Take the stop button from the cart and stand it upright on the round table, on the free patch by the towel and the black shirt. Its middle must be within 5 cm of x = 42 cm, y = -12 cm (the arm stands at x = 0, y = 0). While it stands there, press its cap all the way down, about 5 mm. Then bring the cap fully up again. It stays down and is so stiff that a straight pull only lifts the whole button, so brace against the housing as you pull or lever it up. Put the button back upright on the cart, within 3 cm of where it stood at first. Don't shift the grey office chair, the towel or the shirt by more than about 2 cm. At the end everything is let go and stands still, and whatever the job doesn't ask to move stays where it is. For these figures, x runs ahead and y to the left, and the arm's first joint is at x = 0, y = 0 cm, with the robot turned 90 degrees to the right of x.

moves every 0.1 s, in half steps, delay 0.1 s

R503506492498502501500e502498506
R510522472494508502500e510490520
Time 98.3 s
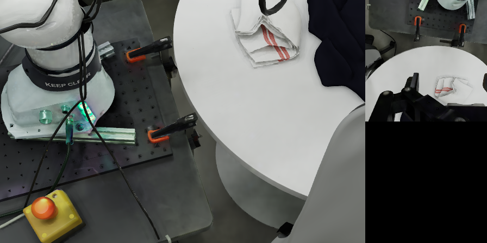C561 R509606363482598510460483590088e402540354

R520548438490516502500e523480540
R527578396482526503500e540468561
R524606358479532507500e562458576
R508630330476534510500e584452582
R483646312476532514500e605450578
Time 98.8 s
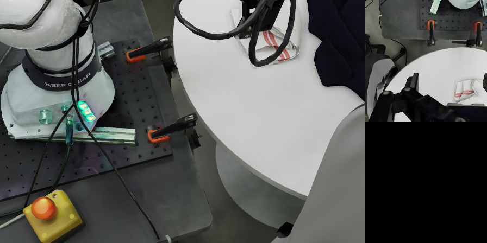C561 R511616349480598506474489596088e407536361

R453656307477532518500e622452565
R424658315481528521500e632458543
R401656333487526521500e631466520
R386648359491522519500e624474497
R383634388496518517500e610482479
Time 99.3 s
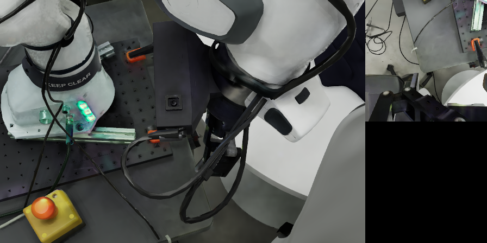C561 R499645314470595500497500600088e426529370

R391616419499514513500e591490469
R411592446501510508500e570494469
R441562466500504504500e545498477
R470532480e523500488
R491512489
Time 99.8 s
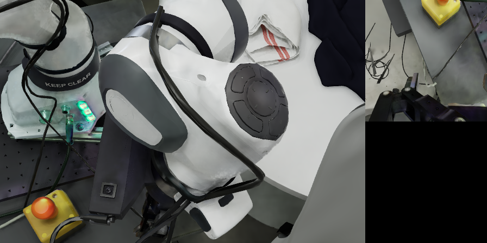C561 R480664302462592504508499600088e441527366

R501502491
R503498492497496497500
R501498491
R500498494
R498500496
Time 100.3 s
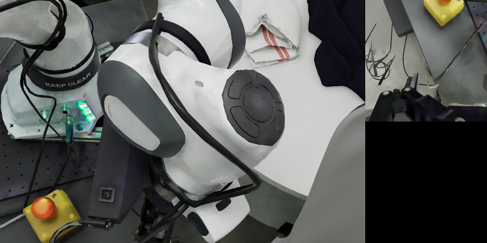C561 R480665301462593503508500600088e443527365

hold
hold
hold
hold
hold
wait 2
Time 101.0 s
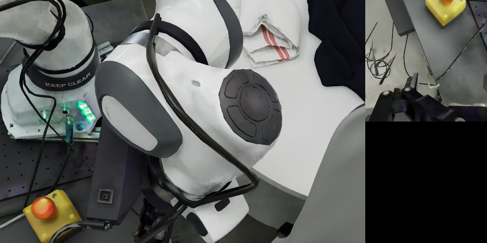C561 R480665300463593502507500600088e442527366

hold
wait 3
R487500501501510502500
R477500501501522502500
R460502501501540502500
R448502504501554502500
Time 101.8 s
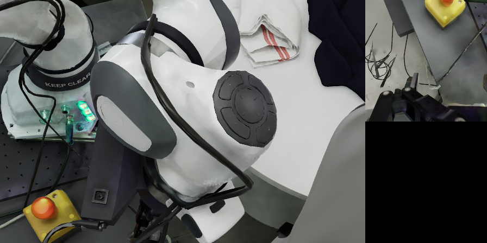C561 R478665300463593503511501599088e442527366

R441502509503564501500
R440502512503568501500
R441500514503570501500
R441500515503570501500
R442500517503570503500
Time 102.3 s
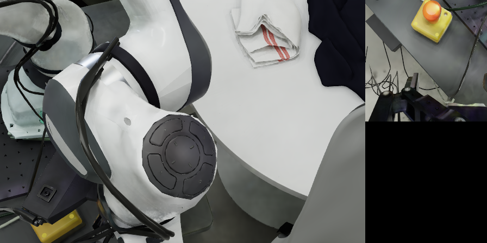C561 R467667299467593516545501589088e440527366

R442502517503570503500
R443502519503570503500
R443504519503570503500
R451502518503564503500
R459500517504556500500
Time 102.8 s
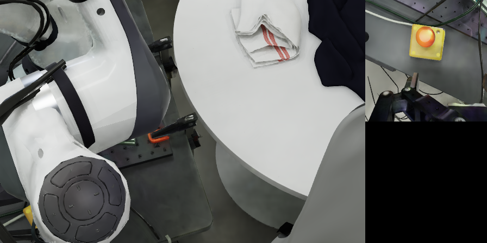C561 R455668300476593527576501565088e438527366

R474500515504544500500
R482498514504534500500
R495496513503524503500
R501496513503518503500
R505496511503514503500
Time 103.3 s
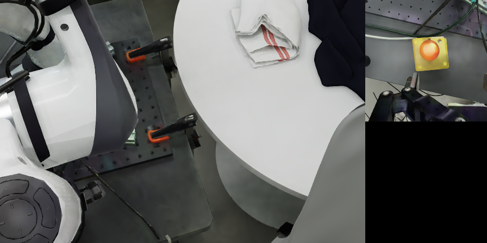C561 R449669301482593531587500549088e437527366

R506496510504512500500
R506494510504510500500
R506494508504510500500
R503494507503508503500
R502496506
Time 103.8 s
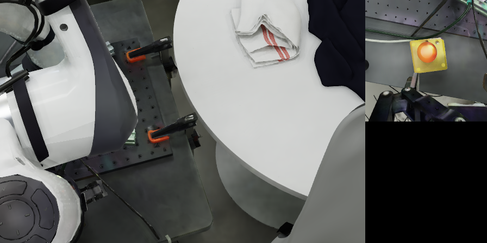C561 R449669302483593533589500546088e437527366

R503496501
R504498498
R503498497
R503498497
R503498497
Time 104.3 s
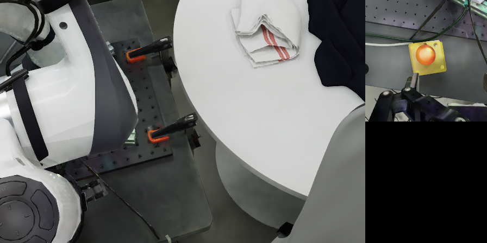C561 R449669302483593534590501544088e437527367

hold
hold
hold
hold
hold
R494506500502496499482
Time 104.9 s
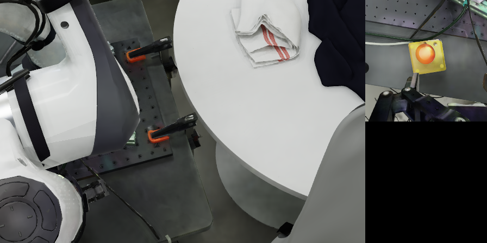C561 R450668302483593533590501544088e437527366

R489510500503494501482
R484514502503490501485
R486512502503490501495
R481516501503488501500
R478518500503486501500
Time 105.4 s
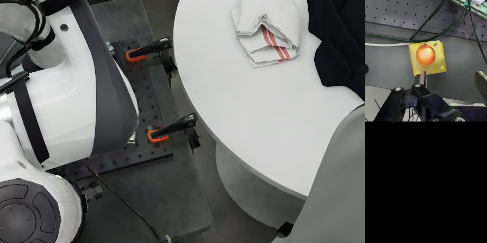C561 R449669302483592534590500544070e437527366

R474520500503482503500
R474520500503482503500
R476522499503482503500
R475522497503482501500
R475524497503482501500
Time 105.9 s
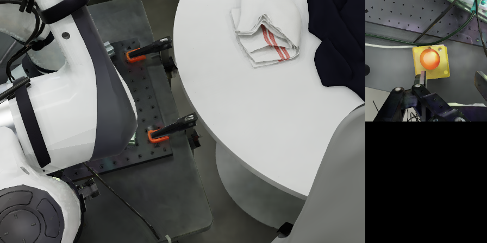C561 R447670304479591536587500549070e438527364

R476524495501482502500
R476526495500480500500
R478528494500480500500
R478528494500480500500
R479528496500482500500
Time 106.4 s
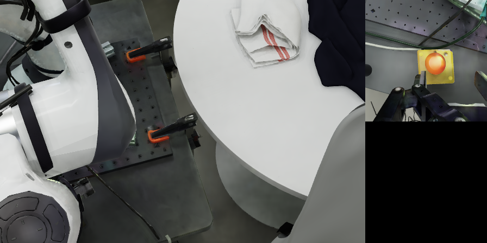C561 R444672304476590537584500555070e439527361

R480530498500482500500
R480530498500482500500
R480532499500482500500
R482532499499482498500
R483532501499484498500
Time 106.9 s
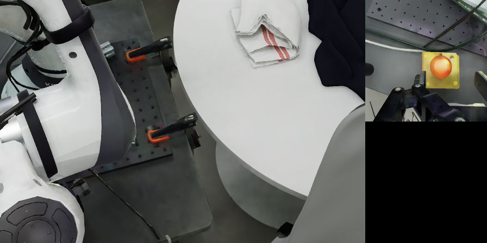C561 R441675304472589537580501559070e441527358

R484532502498486496500
R484532502498488496500
R484532504498490496500
R484532504498490496500
R484532504498490496500
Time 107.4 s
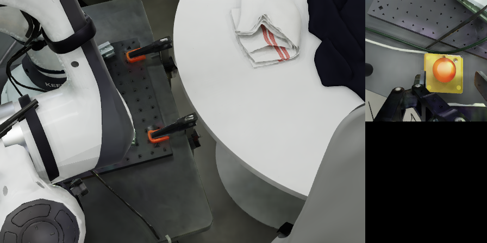C561 R440678305470588537579501562070e442528356

R484532504497490497500
R484532504497490497500
R485532506497492497500
R485532506498492496500
R485528506498492496500
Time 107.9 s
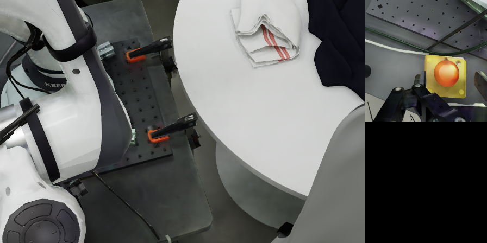C561 R439681306470588537578501562070e444528353

R486524503497492497500
R489520500496492495500
R489516500496492495500
R492514501496494495500
R492514501496494495500
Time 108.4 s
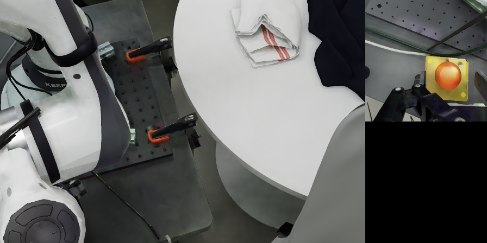C561 R438683306470588536578501563070e444529352

R493512503498494496500
R494508502
R497504499
hold
hold
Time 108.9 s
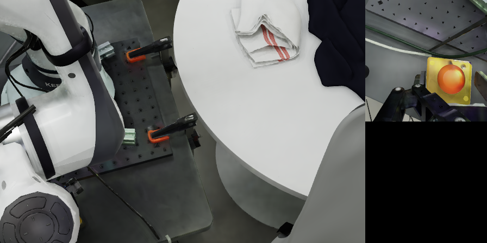C561 R437684307470589535576500565070e444529351

hold
hold
hold
hold
hold
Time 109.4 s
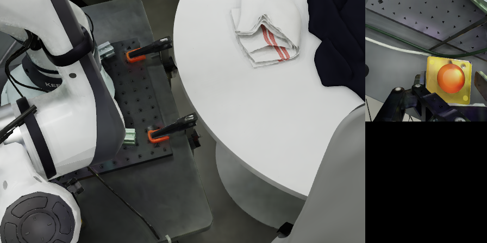C561 R437684307470589535576500565070e444529351

R499498498500502500460
R499498498500502500460
R499498498500500500460
R501498497500500500460
R502500499500500500460
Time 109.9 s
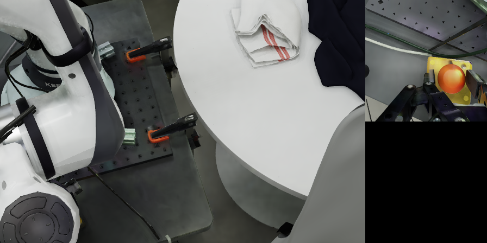C561 R437684307470589535576500565044e444529351

R502500499500500500461
R502500499500500500461
R502500499500500500461
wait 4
R510472498
R518446497499498498490
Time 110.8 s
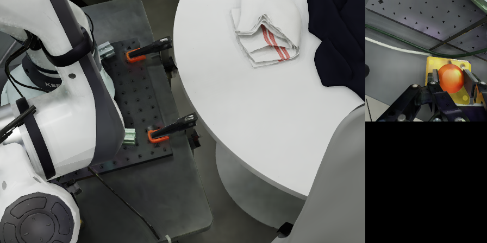C561 R437684307470589534576500565039e444528352

R545408499496484495490
R571378503493472492490
R597368516491458489490
R614370529490448487490
R621390548495442487490
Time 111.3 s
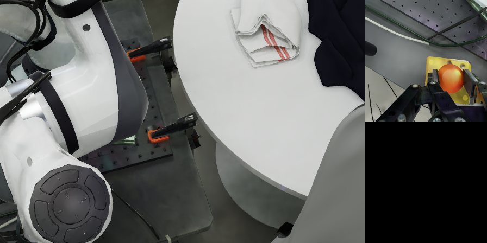C561 R447670303467590527565501576039e438527365

R622410560498438490490
R620432572501438493490
R617446575502438495490
R616458582504436498490
R615464585504436500490
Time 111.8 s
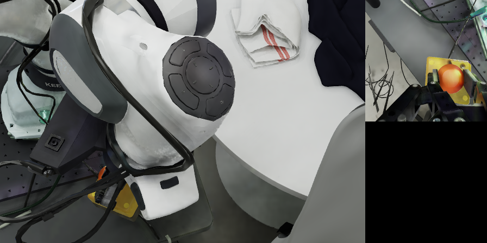C561 R472656311463593510530502595039e429529379

R614472589503438503490
R615476591504440505490
R617482590505442507490
R617490590506444508490
R617502590504448509490
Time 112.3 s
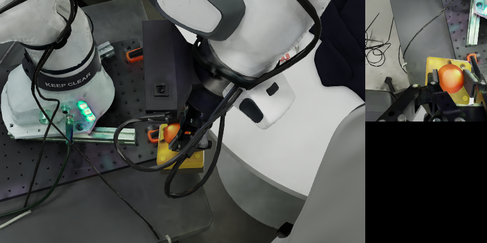C561 R495653327462592494490503599039e429529378

R620512591504450509490
R622522591504454509490
R626532591504458509490
R625542589503464507490
R625550589503468507490
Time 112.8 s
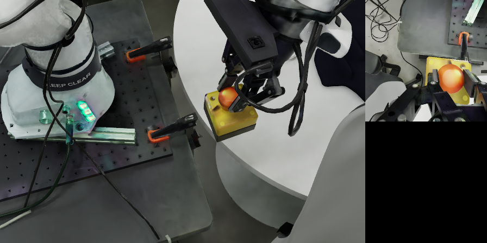C561 R514655343462591482461502592039e442527373

R623562584500480506490
R621570578498490505490
R615586570496498506490
R613598564495502504490
R600616554495504504490
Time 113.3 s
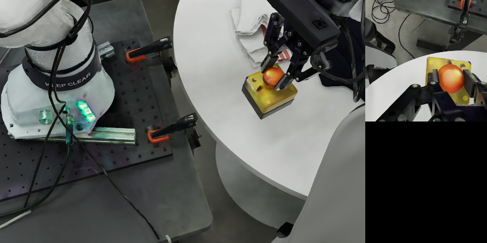C561 R537667361463590478447499584039e469531368

R591628547494504502490
R568622533494504502490
R549612519494504502490
R533584506494504500490
R522558495493502499490
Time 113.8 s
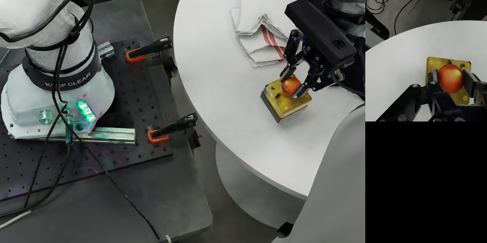C561 R549689370460589479447497585039e493543364

R516528491492502497490
R511506491492502497490
R510494492492502497490
R508490493492502497490
R505490491492502497490
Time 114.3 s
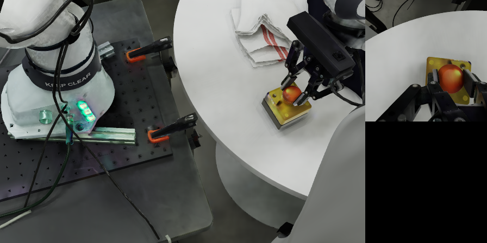C561 R551696370460589479447496585039e499549363

R503492490492502497490
R501492491493500499490
R498492494
R498492496
R497492497
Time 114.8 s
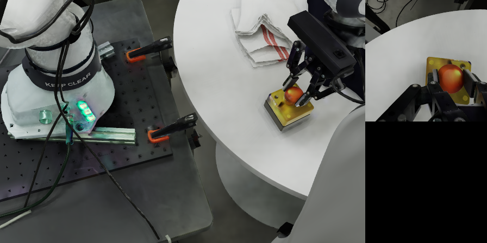C561 R552696369461589477448499585039e499549364

R497492497
R497494497
R495496498
R493496499
R493498499
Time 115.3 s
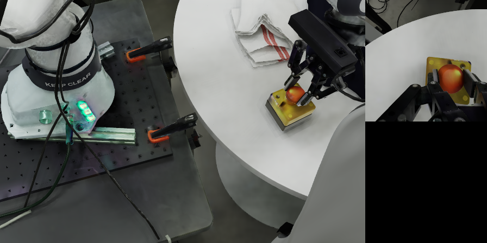C561 R553695369461589476448500585039e499548365

R493498499
R496500500
R496500500
hold
R500504500
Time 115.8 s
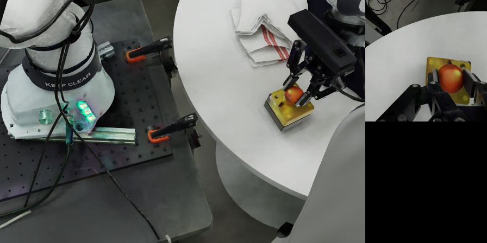C561 R552695369461589476448500585039e499548365

R504510500
R509514501
R512520502
R510524503
R510528503
R510532503
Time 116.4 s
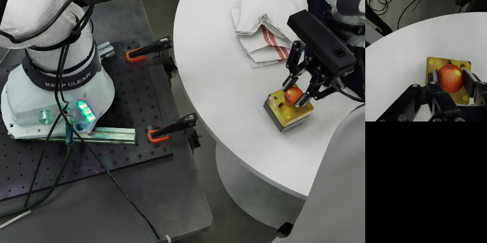C561 R552695369461589475447500585039e499548365

R512534504
R515536505
R518536506
R520538507
R520538507
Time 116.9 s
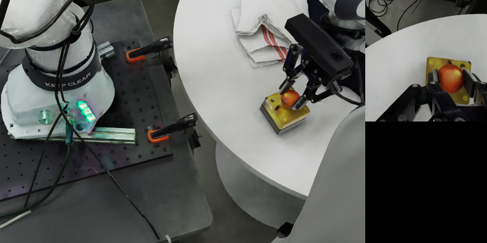C561 R550697368459588475447500585039e500549364

R523540508502502495490
R523540508502502495490
R523540508
R523540508
R500500500500500500490
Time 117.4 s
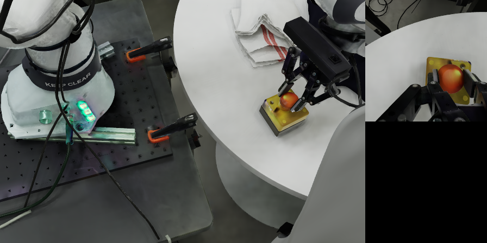C561 R550699368460588475447500585039e501550364

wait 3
R500500500500500500514
R500500500500500500513
R500500500500500500513
R500502500500500500507
R498504501
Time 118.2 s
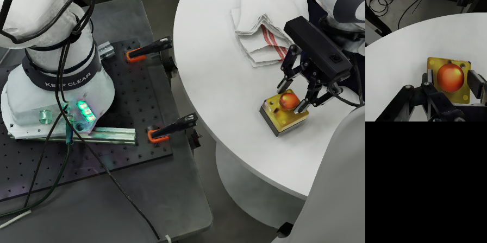C561 R550698368460588474447500585052e501550365

R498506501
R499506503
R501506502
R501506502
R503506501
R503506501
R503502501506502493500
R503498503510504487500
R503490503516504476500
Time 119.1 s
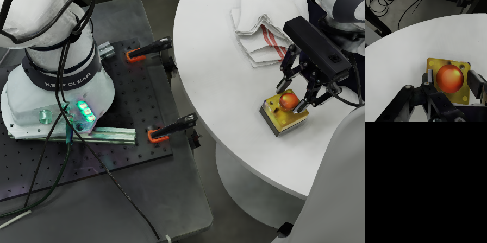C561 R550699368460588474447500584052e500549364

R501480502521504467500
R497470499525504462500
R494462500527502461500
R492458501529500460500
R493458503527500461500
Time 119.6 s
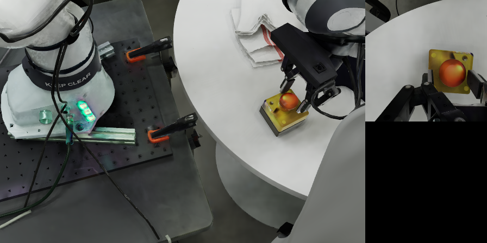C561 R552698368478597486448501586052e493544362

R492460501524498464500
R494464500521498467500
R494472500516498476500
R496480500509498485500
R500484500505498491500
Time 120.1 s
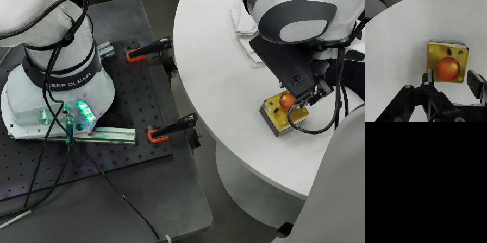C561 R551693369496600498449500586052e484538360

R504488500504498494500
R507488501504498494500
R506490500504500494500
R504492498
R501494497
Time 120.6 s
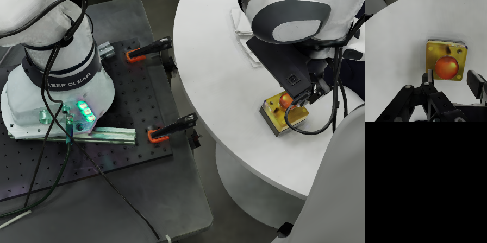C561 R552692369499600500448500586052e483537360

R499496498
hold
hold
hold
hold
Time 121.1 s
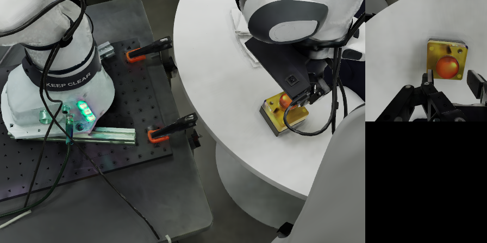C561 R551691369500600500448500586052e482536360

R498502501500500500460
R498504501500498500460
R498506501500498500460
R498508501500498500461
R500514500500500500470
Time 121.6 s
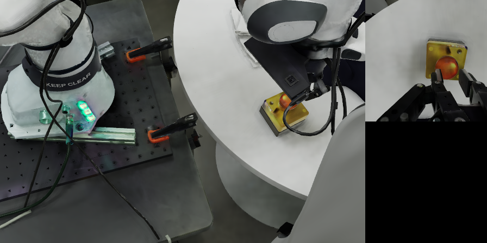C561 R551691369500600500448500585026e482536360

R500518500500500500479
R502524499500500500488
R502528499
R504532498
R504534500
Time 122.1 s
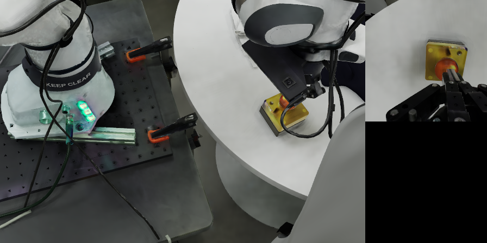C561 R551693368500600501448500585000e482537360

R505534502
R506534504
R509534505
R509534505
R509538505
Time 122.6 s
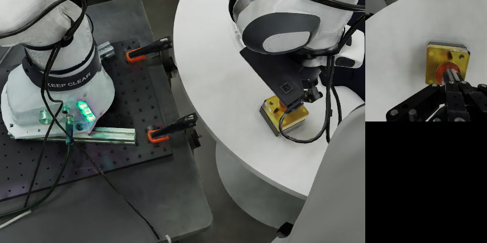C561 R550695368501600501447500585000e485538359

R507544506
R507548506
R507552506
R507554506
R507558506
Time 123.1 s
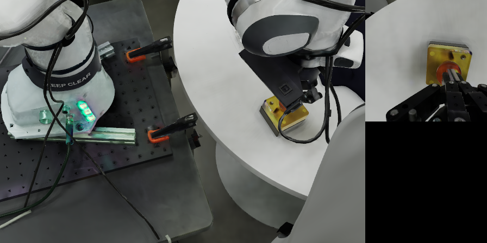C561 R550696368502600500447501585000e486539359

R500500500500500500500
hold
hold
hold
hold
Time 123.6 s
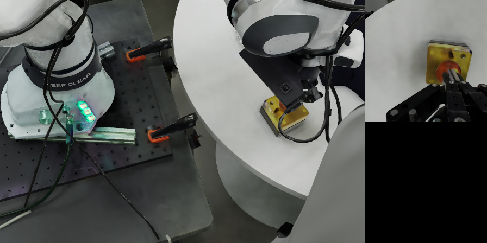C561 R551696368503600500447501585000e486539359

hold
hold
R505498502499500503540
R509494505499502507540
R516494508499502507540
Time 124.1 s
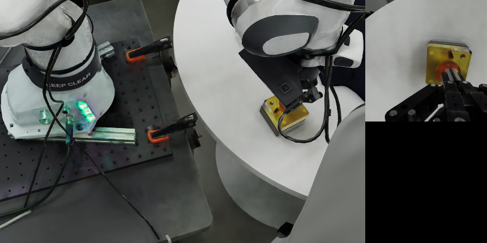C561 R551696368502600500447501585008e486539359

R522496511499504507538
R521506509500504504529
R516518507500504504521
R510536504500504504512
R510550504500504504500
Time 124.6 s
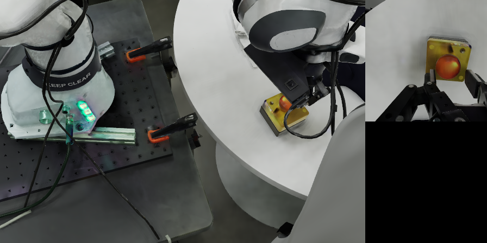C561 R552695369502600500447501585047e486539359

R512554504
R515554505
R516546507
R518538506
R518528506
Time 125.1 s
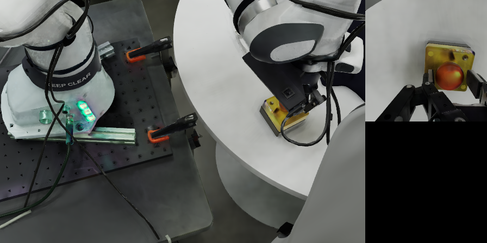C561 R551702369499600500447499585050e491542358

R518522506
R517516504
R517514504
R514514503
R514514503
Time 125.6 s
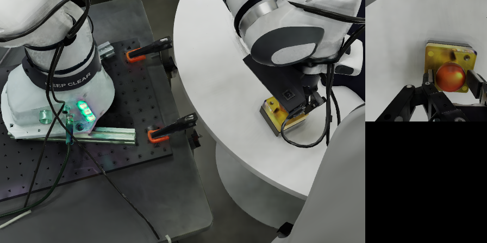C561 R552703370500600500447499585050e493544358

R512514504
R508510503
R505506502
hold
hold
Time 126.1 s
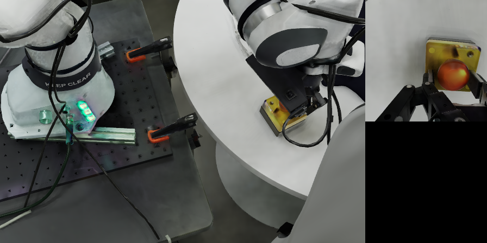C561 R554705370500600500448500585050e495545359

hold
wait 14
R496500500
R496500500500500500460
R497504499500500500460
R497502499500500500460
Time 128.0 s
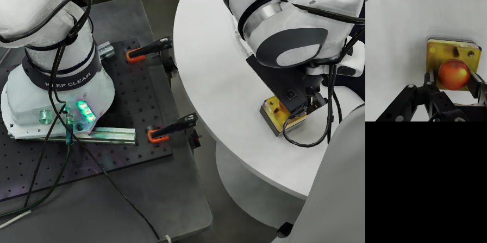C561 R554705370500600500448500585043e495545359

R499504498500500500462
R499504498500500500462
R499504498500500500462
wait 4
R497540497
R496548495
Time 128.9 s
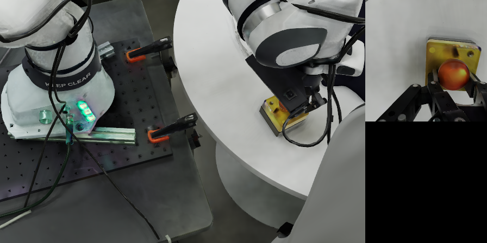C561 R554705370500600500448500585038e495545359

R493554494
R490554491
R487550490498502512490
R483546490496502517490
R482542488492502523490
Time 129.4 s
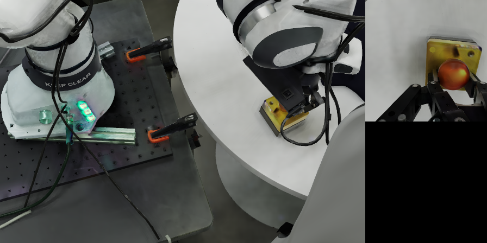C561 R554705370503600499447502585039e495545361

R480540489489502526490
R478538488489502531490
R478538488489502531490
R476540488489502531490
R475542491489504531490
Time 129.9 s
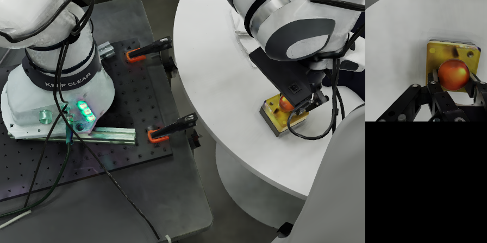C561 R553705370495600493447503585039e495545362

R475542491487504531490
R473544492488504533490
R470546491488504533490
R470546491490504532490
R468548491490506532490
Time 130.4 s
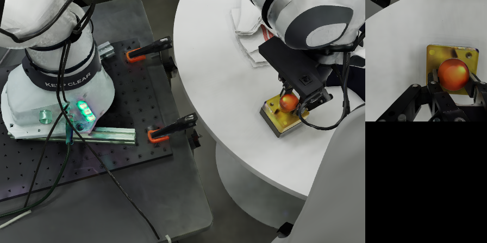C561 R553704369486598487446504584039e496546364

R468548491490506532490
R467548492490506532490
R467548492488506533490
R465548493488504533490
R465548495490504532490
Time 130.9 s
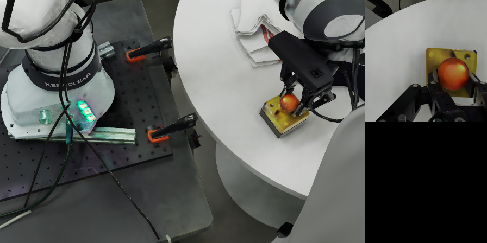C561 R552704368475595480446504584039e499548366

R464548495490506532490
R464546497490506532490
R464546497490506532490
R465544499489506531490
R466544501489506531490
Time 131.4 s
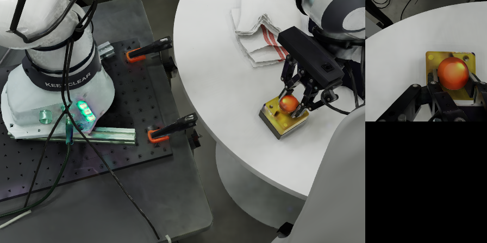C561 R551704367465590474446503584039e502551368

R466544501489506531490
R467542503489506531490
R461548501487506536490e557568518
R464550502485506537490
R473552507487506531490e559574521
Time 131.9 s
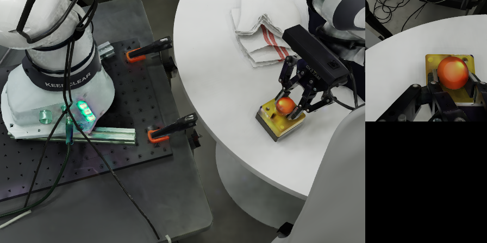C561 R549704366456584469446503584038e505554369

R475550508488506529490
R479552511493506520490
R479554511497506514490
R479554513500506511490
R500500500500500500490
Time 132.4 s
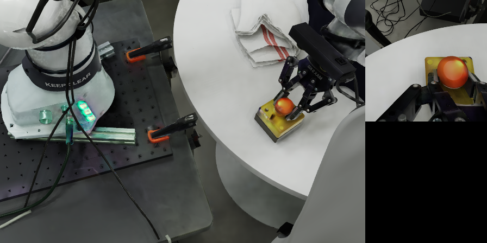C561 R548703365449578464446503584038e508558371

hold
R500498500
hold
R497498503
R498498505
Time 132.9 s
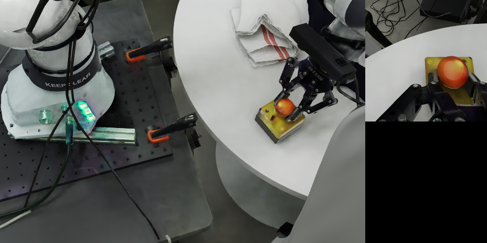C561 R548703365449578464446503584038e508558371

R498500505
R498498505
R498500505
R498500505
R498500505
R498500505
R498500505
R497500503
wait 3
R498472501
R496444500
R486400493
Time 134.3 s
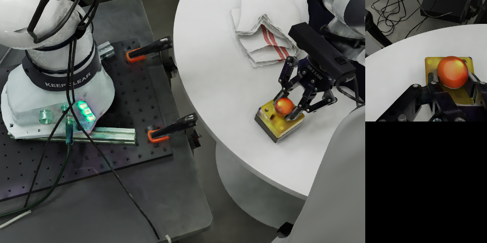C561 R548703365449578464445503584038e507557371

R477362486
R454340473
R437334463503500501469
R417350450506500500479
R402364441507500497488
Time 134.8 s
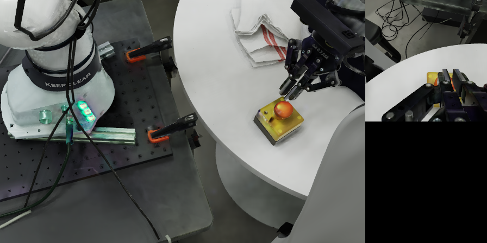C561 R544681362451579464446505584009e495544371

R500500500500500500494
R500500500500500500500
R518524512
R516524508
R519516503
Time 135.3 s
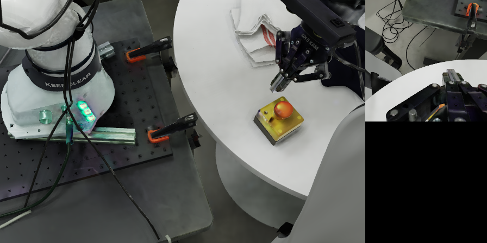C561 R538673359452580464445504584000e483537370

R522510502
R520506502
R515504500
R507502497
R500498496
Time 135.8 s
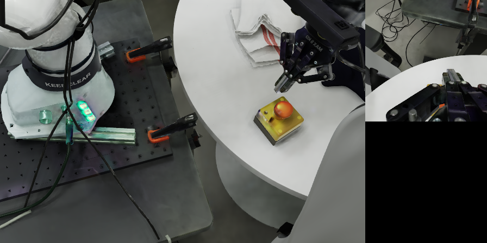C561 R540675360452580465446505584000e486538370

R495496493
R495494493
R493494494
R495494498
R496494500
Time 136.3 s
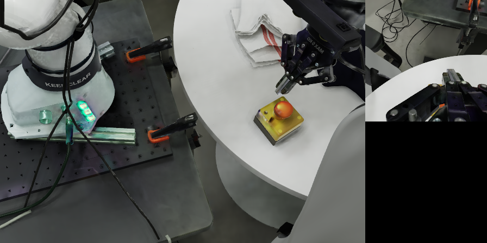C561 R541675359452580465446504584000e486539369

R497496499
R499496498
R499496498
hold
R511504506503500497540
R523512514505500496540
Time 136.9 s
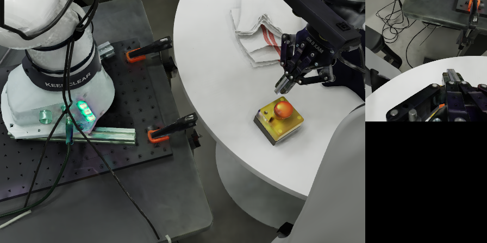C561 R540675359451580464446505584000e486539369

R537526522510502492540
R549542530513502488540
R550564533518504486540
R546580533520504485540
R532590526520506485534
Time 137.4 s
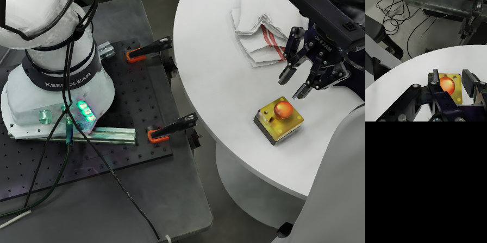C561 R546677361456584467446505584043e488540369

R520594518521506487525
R505592511516504491517
R491592504513504495508
R486580502509502496500
R485568500507502495500
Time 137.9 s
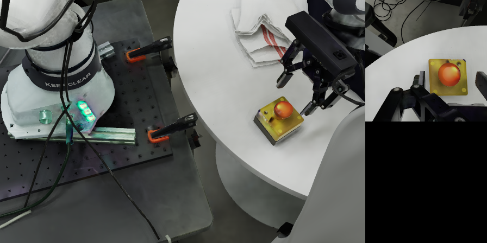C561 R548691363460588474448501585073e495544367

R488552498505500496500
R492538497
R497528497
R499522498
R500518500
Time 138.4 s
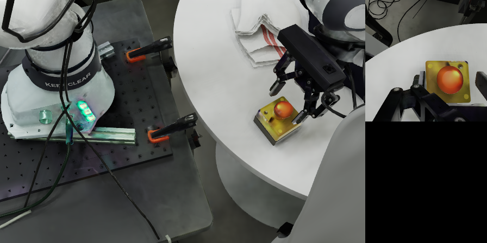C561 R546697362459588476448499585073e498547366

R500518500
R500518500
R497516499
R497510499
R500504500
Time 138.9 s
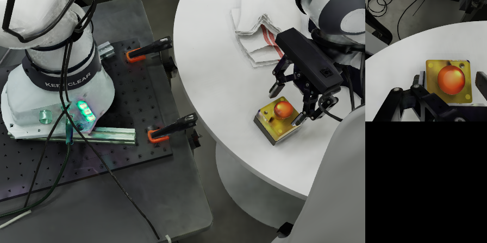C561 R546699362461589477448500585073e498547366

hold
hold
hold
hold
R501498502500500500460
R501498502500500500460
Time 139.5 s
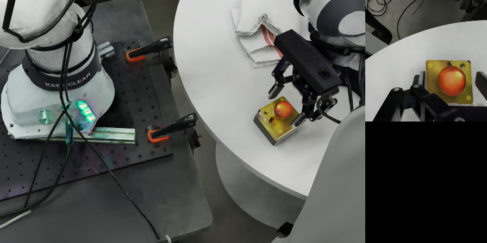C561 R546700362461589477448500585071e498547366

R500498500500500500460
R500498500500500500460
R500498500500500500460
R500498500500500500460
R500498500500500500461
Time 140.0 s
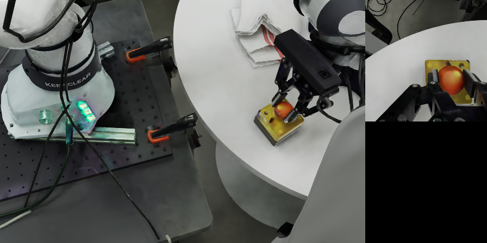C561 R546700362461589477448500585039e498547366

R500498500500500500461
R500498500500500500461
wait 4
R499470498
R497440497
R485396491
R469358487
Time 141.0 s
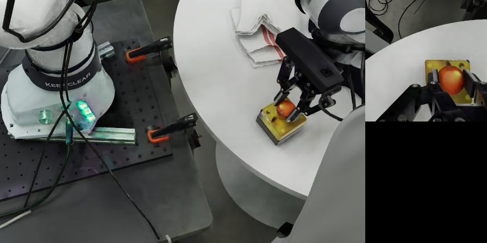C561 R548697362462590476448501585039e496546366

R441338477
R422334469
R399346455505498502490
R387362445
R373382433506504500490
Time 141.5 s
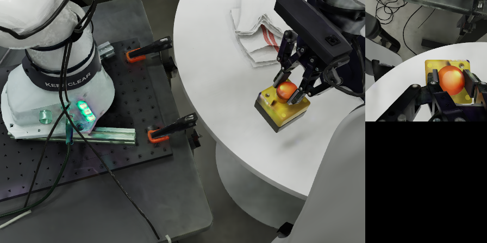C561 R541672357463589475449502586039e476534368

R366396427506510500490
R360412423508520499490
R357422420507528497490
R357434420507536497490
R357444420507542495490
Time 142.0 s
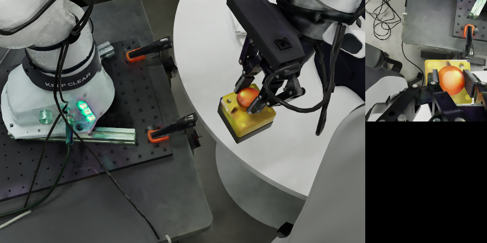C561 R519656341461590481460502592039e448527369

R358456422507548495490
R360464423506552493490
R360474423506556493490
R360480423502558495490
R362488427500560496490
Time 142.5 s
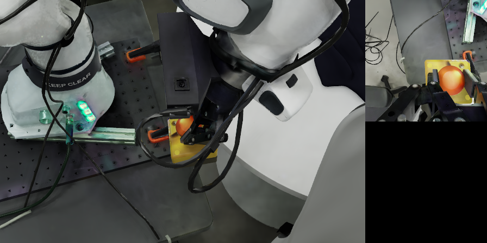C561 R495651326461592498494500600039e428529373

R365496430499562498490
R368506437497564499490
R370512441496564502490
R373524448497564503490
R376532451497564503490
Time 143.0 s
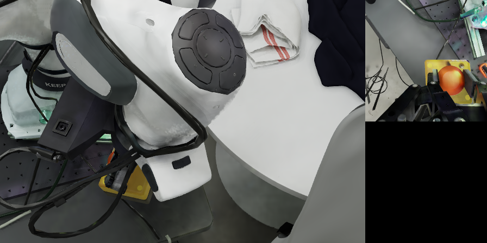C561 R470653313466593514534498594039e421531378

R379550457498564505490
R379564459501564508490
R383586468505562513490
R385604474509558516490
R404606481509544516490
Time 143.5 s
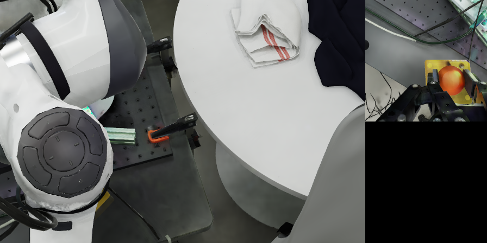C561 R449663308475593528569497572039e425530376

R420602483509530518490
R442580485506518515490
R460560482505510511490
R475534482503506507490
R483516481502504506490
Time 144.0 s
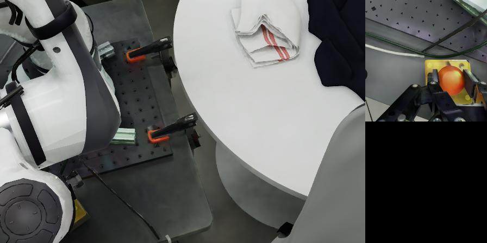C561 R439679308475590536580498561039e437528359

R488504481
R491500482
R494498485
R494498485
R494498490
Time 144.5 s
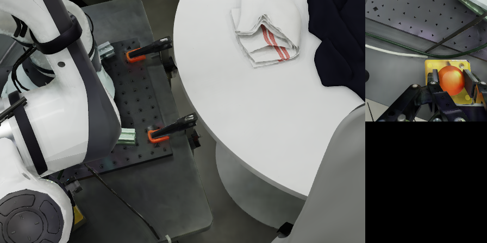C561 R438681307473589536580500560039e440528355

R493500492
R495500498
hold
hold
hold
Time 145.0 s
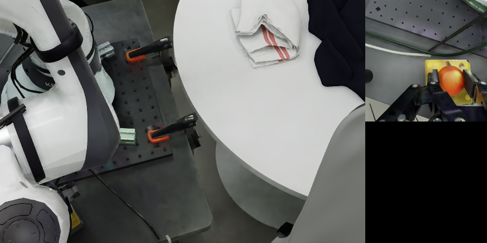C561 R437681306473589537581501558039e441528354

hold
hold
hold
hold
hold
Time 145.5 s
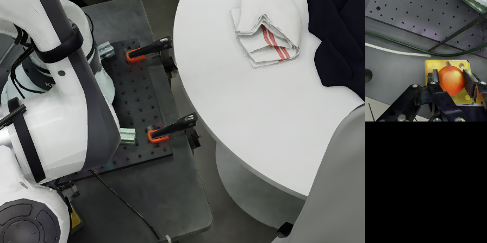C561 R437681306473589537581500559039e441528354

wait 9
R502504499
R502510499
R502510499
R502516499
R500522500
R500522500
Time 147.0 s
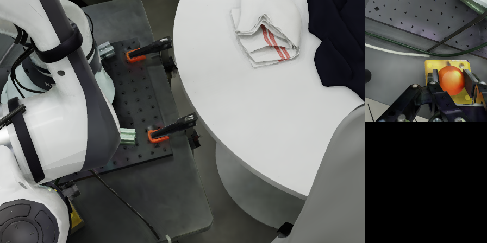C561 R437681306474589537581499559039e441528354

R499524498
R500526496
R502528495
R502528495
R501526493
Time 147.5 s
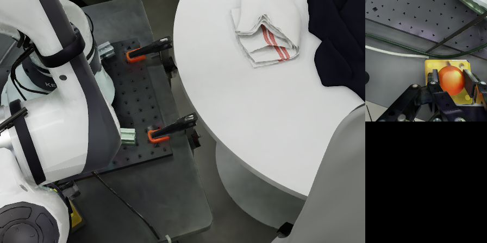C561 R437682307474589538581499558039e442528352

R500522494
R501520493
R501518493
R501518493
R500516496
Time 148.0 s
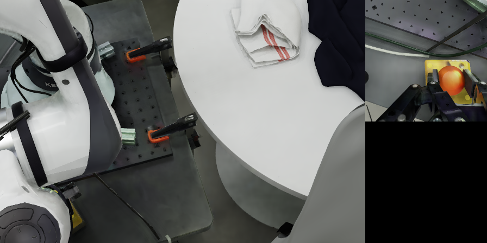C561 R437684306474589538581499559039e443529351

R502512499
R503506501
hold
R500500500
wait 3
R500500500500500500523
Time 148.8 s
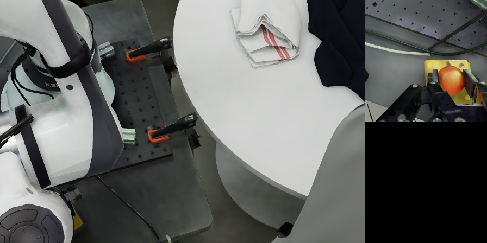C561 R437685306473589537581500559039e445529349

R500500500500500500523
R500500500500500500523
R500500500500500500516
R498500501500502500508
hold
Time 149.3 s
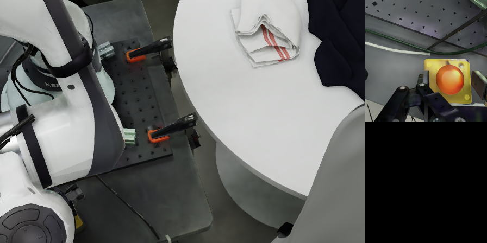C561 R437685306473589537580500560062e445529349

hold
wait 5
R501488497
R502476495
R507452491
R511428489
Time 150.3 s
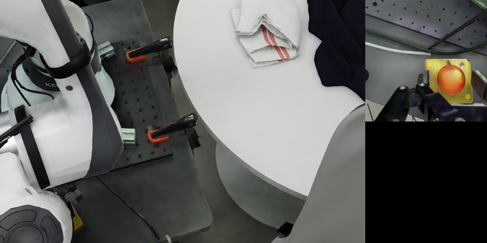C561 R437685306473589537581500559062e444529350

R520406490
R529392490
R538398497
R545410505
R534436510
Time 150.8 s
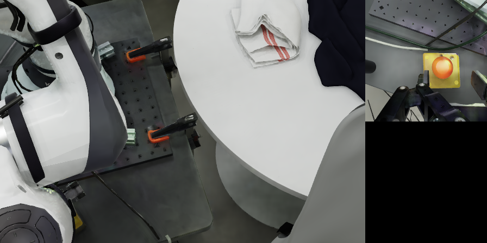C561 R441673303474589537580498559062e438528359

R520460511
R505474511
R498482512
R497484510
R497484510
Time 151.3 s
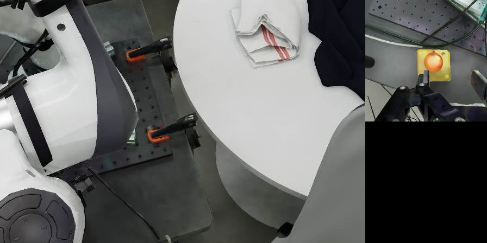C561 R445667303474590536580498560062e434527364

R499486507
R499488503
R498492501
R497496499
R495500498
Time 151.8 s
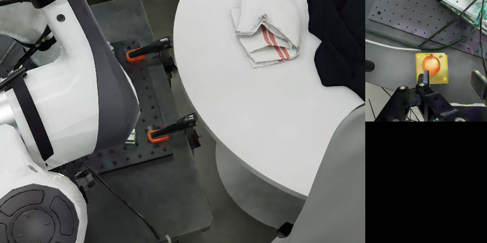C561 R446665304474589537581499559062e433528366

R495502498
R495502498
R495502498
R495502498
R495502498
R495502498
R496502500
R497502499
hold
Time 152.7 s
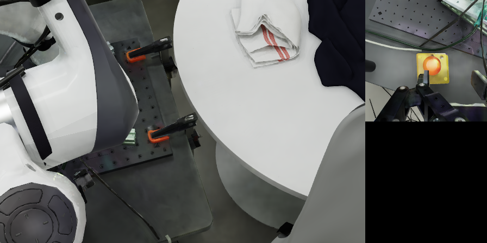C561 R445665304474589537581500559062e433528366

hold
hold
R497508499499498498490
R495514498497498497490
R493518499494498496493
R495520498493500494500
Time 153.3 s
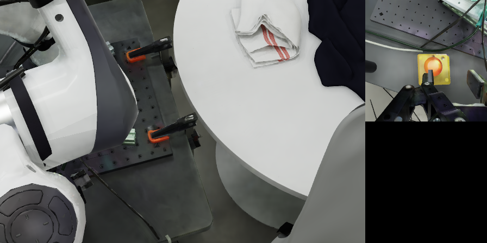C561 R444665304473589537581500559052e433528366

R496524500493500492500
R497526499493500492500
R496528500492498490500
R496530500492498490500
R498526501492498490500
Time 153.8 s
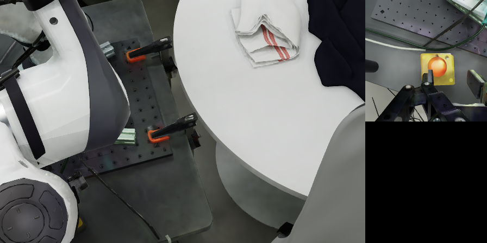C561 R442667303474590535581501559052e433528366

R498526501492498490500
R500526500491498489500
R498528501491498489500
R498528501491498489500
R500526500491498489500
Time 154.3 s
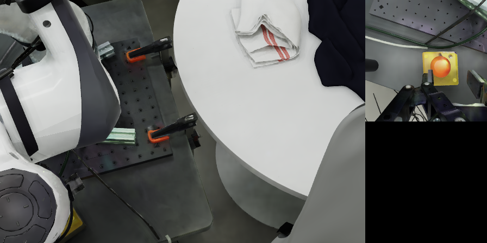C561 R441671303476592531581501558052e433528366

R500526500491498489500
R500526500491496489500
R500526500491496489500
R500528500491496489500
R501524502491496489500
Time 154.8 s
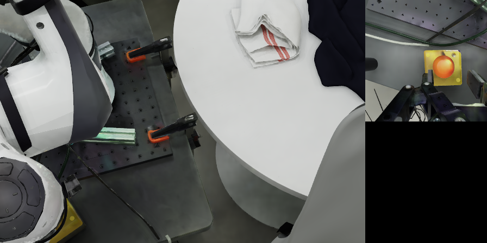C561 R440674303479594527581502558052e432528366

R501526502491496489500
R501526502491496489500
R500526500491496489500
R500528500491496489500
R502524499491498489500
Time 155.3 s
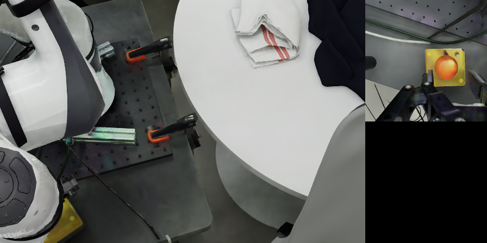C561 R439677303481595523581502558052e432528366

R503524501491498489500
R503524501491496489500
R503526501491496489500
R503528501491496489500
R503524501492496490500
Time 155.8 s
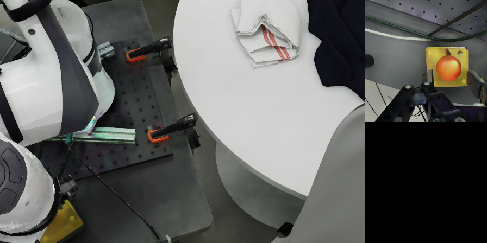C561 R439681303485597519582501558052e432528365

R503524501493496492500
R503524501493496492500
R503526501494496492500
R503526501494498492500
R502522499494498492500e500502478
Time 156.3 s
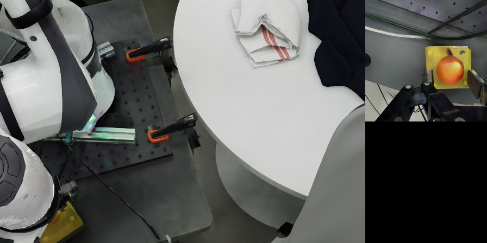C561 R439684303486598517581501558052e434528362

R502522499494498492500
R504524500495496493500
R509522501496496495500
R511522500498494494500
R511522500498496494500
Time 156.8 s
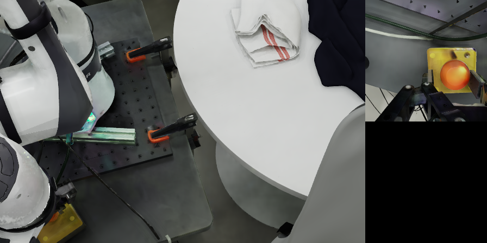C561 R438687303488598515582501557052e435528358

R510516498498496494500
R510512498498498494500
R510508498498498494500
R511504495498498494500
R511504495498498494500
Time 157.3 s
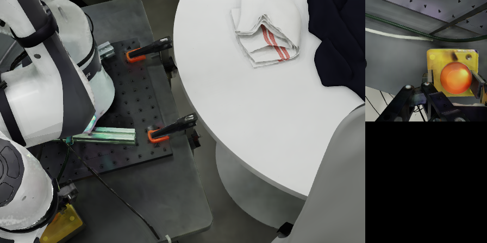C561 R438689304487598516581501559052e437528355

R511504495498498494500
R507504497
R504502500
R503502503
R503500503
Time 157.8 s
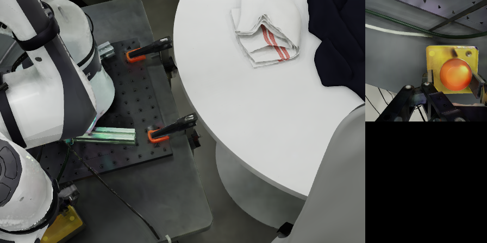C561 R439690303489598515581500559052e437528354

hold
hold
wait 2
R502500499499500498460
R500502500497500499460
R500502500500500500460
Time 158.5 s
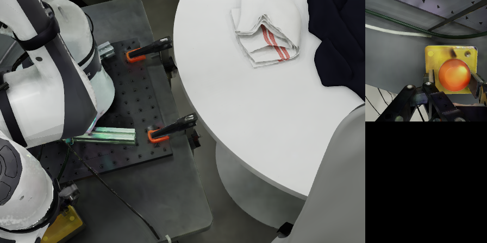C561 R439690303490598514581500559044e437528354

R498502501500500500461
R498502501500500500462
R498502501500500500462
R498502501500500500462
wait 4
R494536507
R493544509
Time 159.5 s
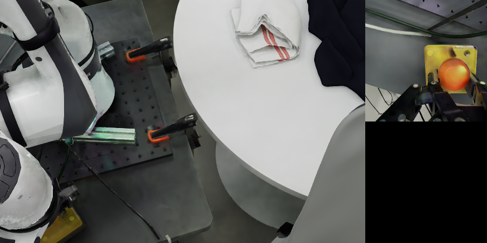C561 R439690303490599514581499559038e437528354

R490550513e568516424
R489548515e565516426
R488554522506500508490e576518417
R484550524512498513490e579518418
R484556528518500517490e592522408
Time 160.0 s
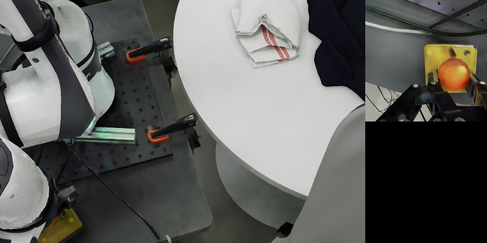C561 R439690302492599513581499559038e437528354

R483558527521498519490e603526399
R482560529527498524490e615530390
R482560531531496528490e620532388
R482564535537498532490e633536376
R480566534540496535490e643540368
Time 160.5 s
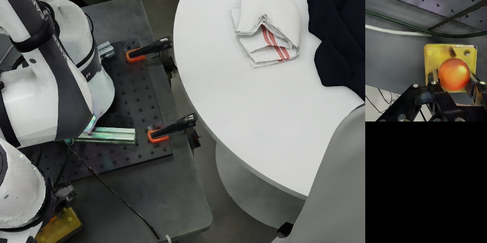C561 R439690303493599513582498558038e437528354

R478570541546496539490e654546359
R477572540551494544490e665550350
R473578550557494548490e675558342
R472580548562494550490e686564333
R468586559568494556490e697572322
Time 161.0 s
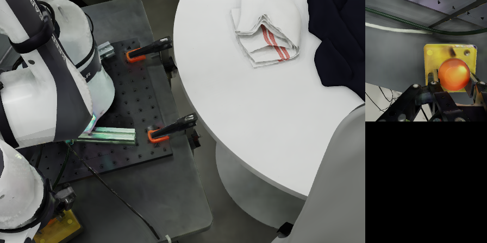C561 R439690302494599512582498557038e438529354

R467586557572492559490e709578313
R465584558569490558490e700582318
R464582560558490552490
R460574562546492544466e643574370
R455572575551494546476e640576373
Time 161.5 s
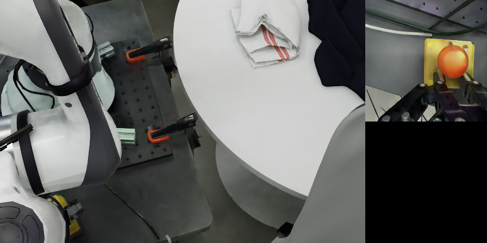C561 R440689300482594530582497557020e447530346

R500500500500500500484
R500500500500500500491
hold
R503500497
R503498497
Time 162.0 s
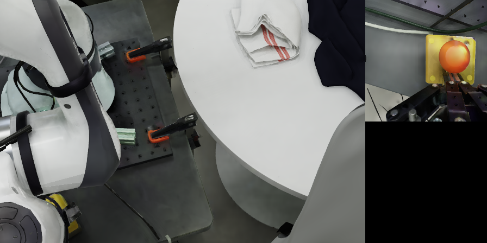C561 R440689299483594529582498557000e447530346

R503498497
R503498497500500500540
R501498497500500500540
R501498497500500500540
R501498497500500500540
R501498497500500500540
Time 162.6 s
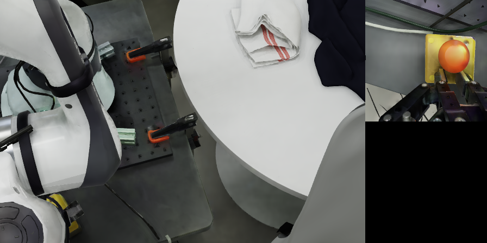C561 R440689299483594529582498558025e447530346

R501498497500500500536
R501500497501500502528
R500500500501500502519
R500500500501500502510
hold
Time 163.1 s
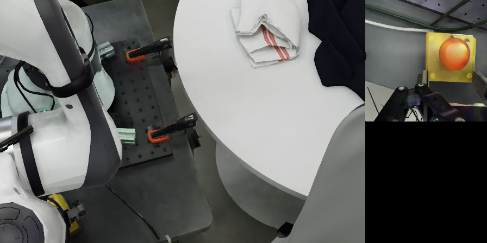C561 R441689298483594528582498558065e447530346

hold
hold
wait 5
R500494504503498501500
R498488505503492503500
R495484509505488507500
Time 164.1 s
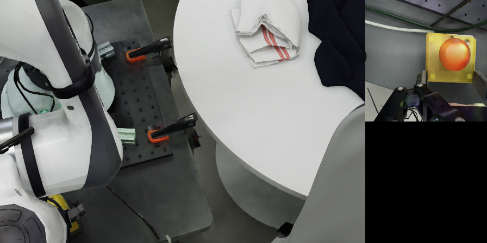C561 R440689299482594529581498558066e448530345

R492480512506482508500
R490478517506482508500
R489478520505480507500
R488478522505480507500
R489482526504480505500
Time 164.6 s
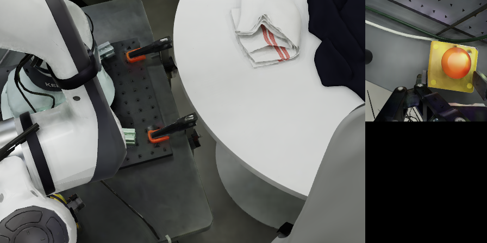C561 R438688300473591531575500566066e448530346

R492486527504484505500
R495488526503486503500
R498490522503488501500
R499492520502490499500
R502492516500494500500
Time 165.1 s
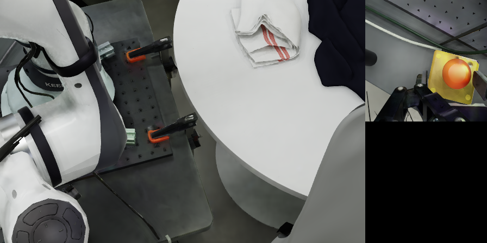C561 R435686303466589531568501573066e447530348

R502494514
R503494514
R503494514
R505494513
R505492511
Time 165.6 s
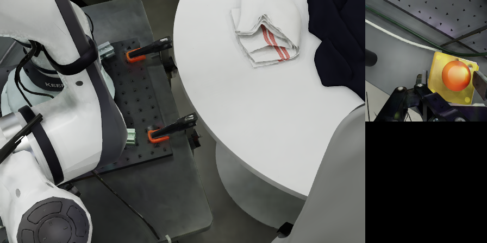C561 R435686303464588531567501574066e446529348

R505494511
R503494507
R502496506
hold
hold
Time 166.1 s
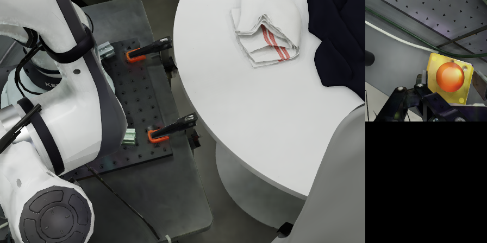C561 R436685305465589530566501575066e444529350

R495502498
R495502498
R495502498
R497502497
R497502497
R497502497
R497502497
R497502497
R497502497
R497502497
R497502497
R498502496
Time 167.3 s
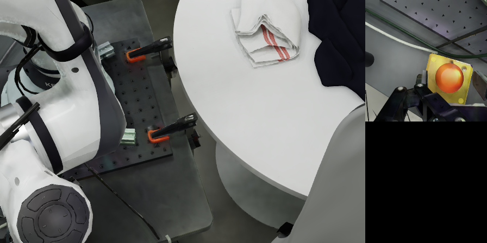C561 R436685305465589530567501575066e444529351

R498500496
R500500496
hold
hold
hold
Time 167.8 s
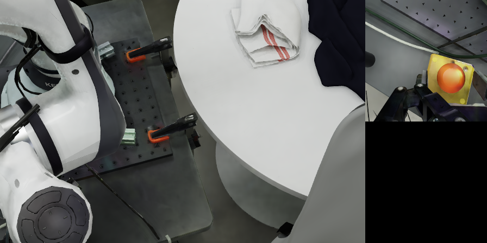C561 R436685305465589530567501574066e444529351

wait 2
R505490496
R508478494
R517456489
R526436489
R537418489
R547408494
R552414500
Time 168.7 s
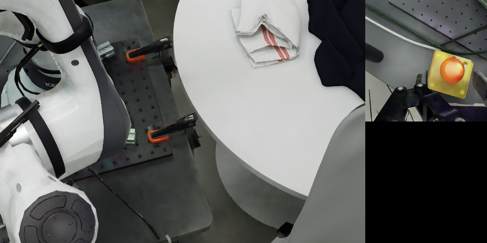C561 R437678301463588530566502575066e441528355

R555424508500504494500
R549444514500504496500
R542460517
R531476518
R524486516
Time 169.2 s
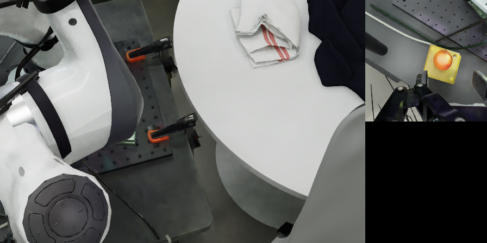C561 R443667300464589529565502576066e434528363

R521490515
R519492516
R519492516
R519492516
R518492512
R512494508
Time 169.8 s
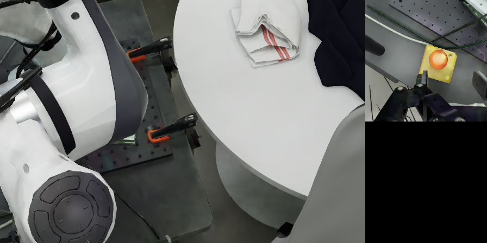C561 R444666301464589530566501575066e434528364

R506496504
hold
hold
hold
hold
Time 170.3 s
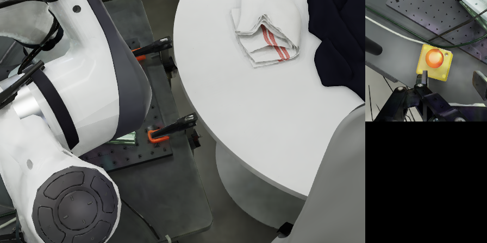C561 R446665302465589530566501575066e433528365

hold
hold
hold
hold
hold
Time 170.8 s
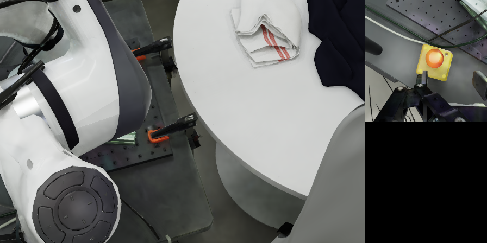C561 R446665302465589530566501575066e433528365

hold
hold
hold
hold
hold
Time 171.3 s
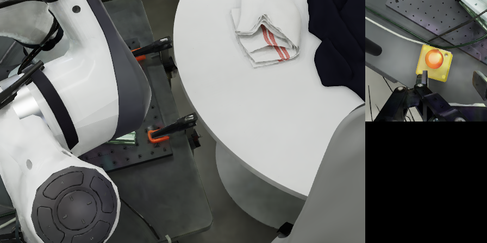C561 R446666302465589530567501575066e433528365

done
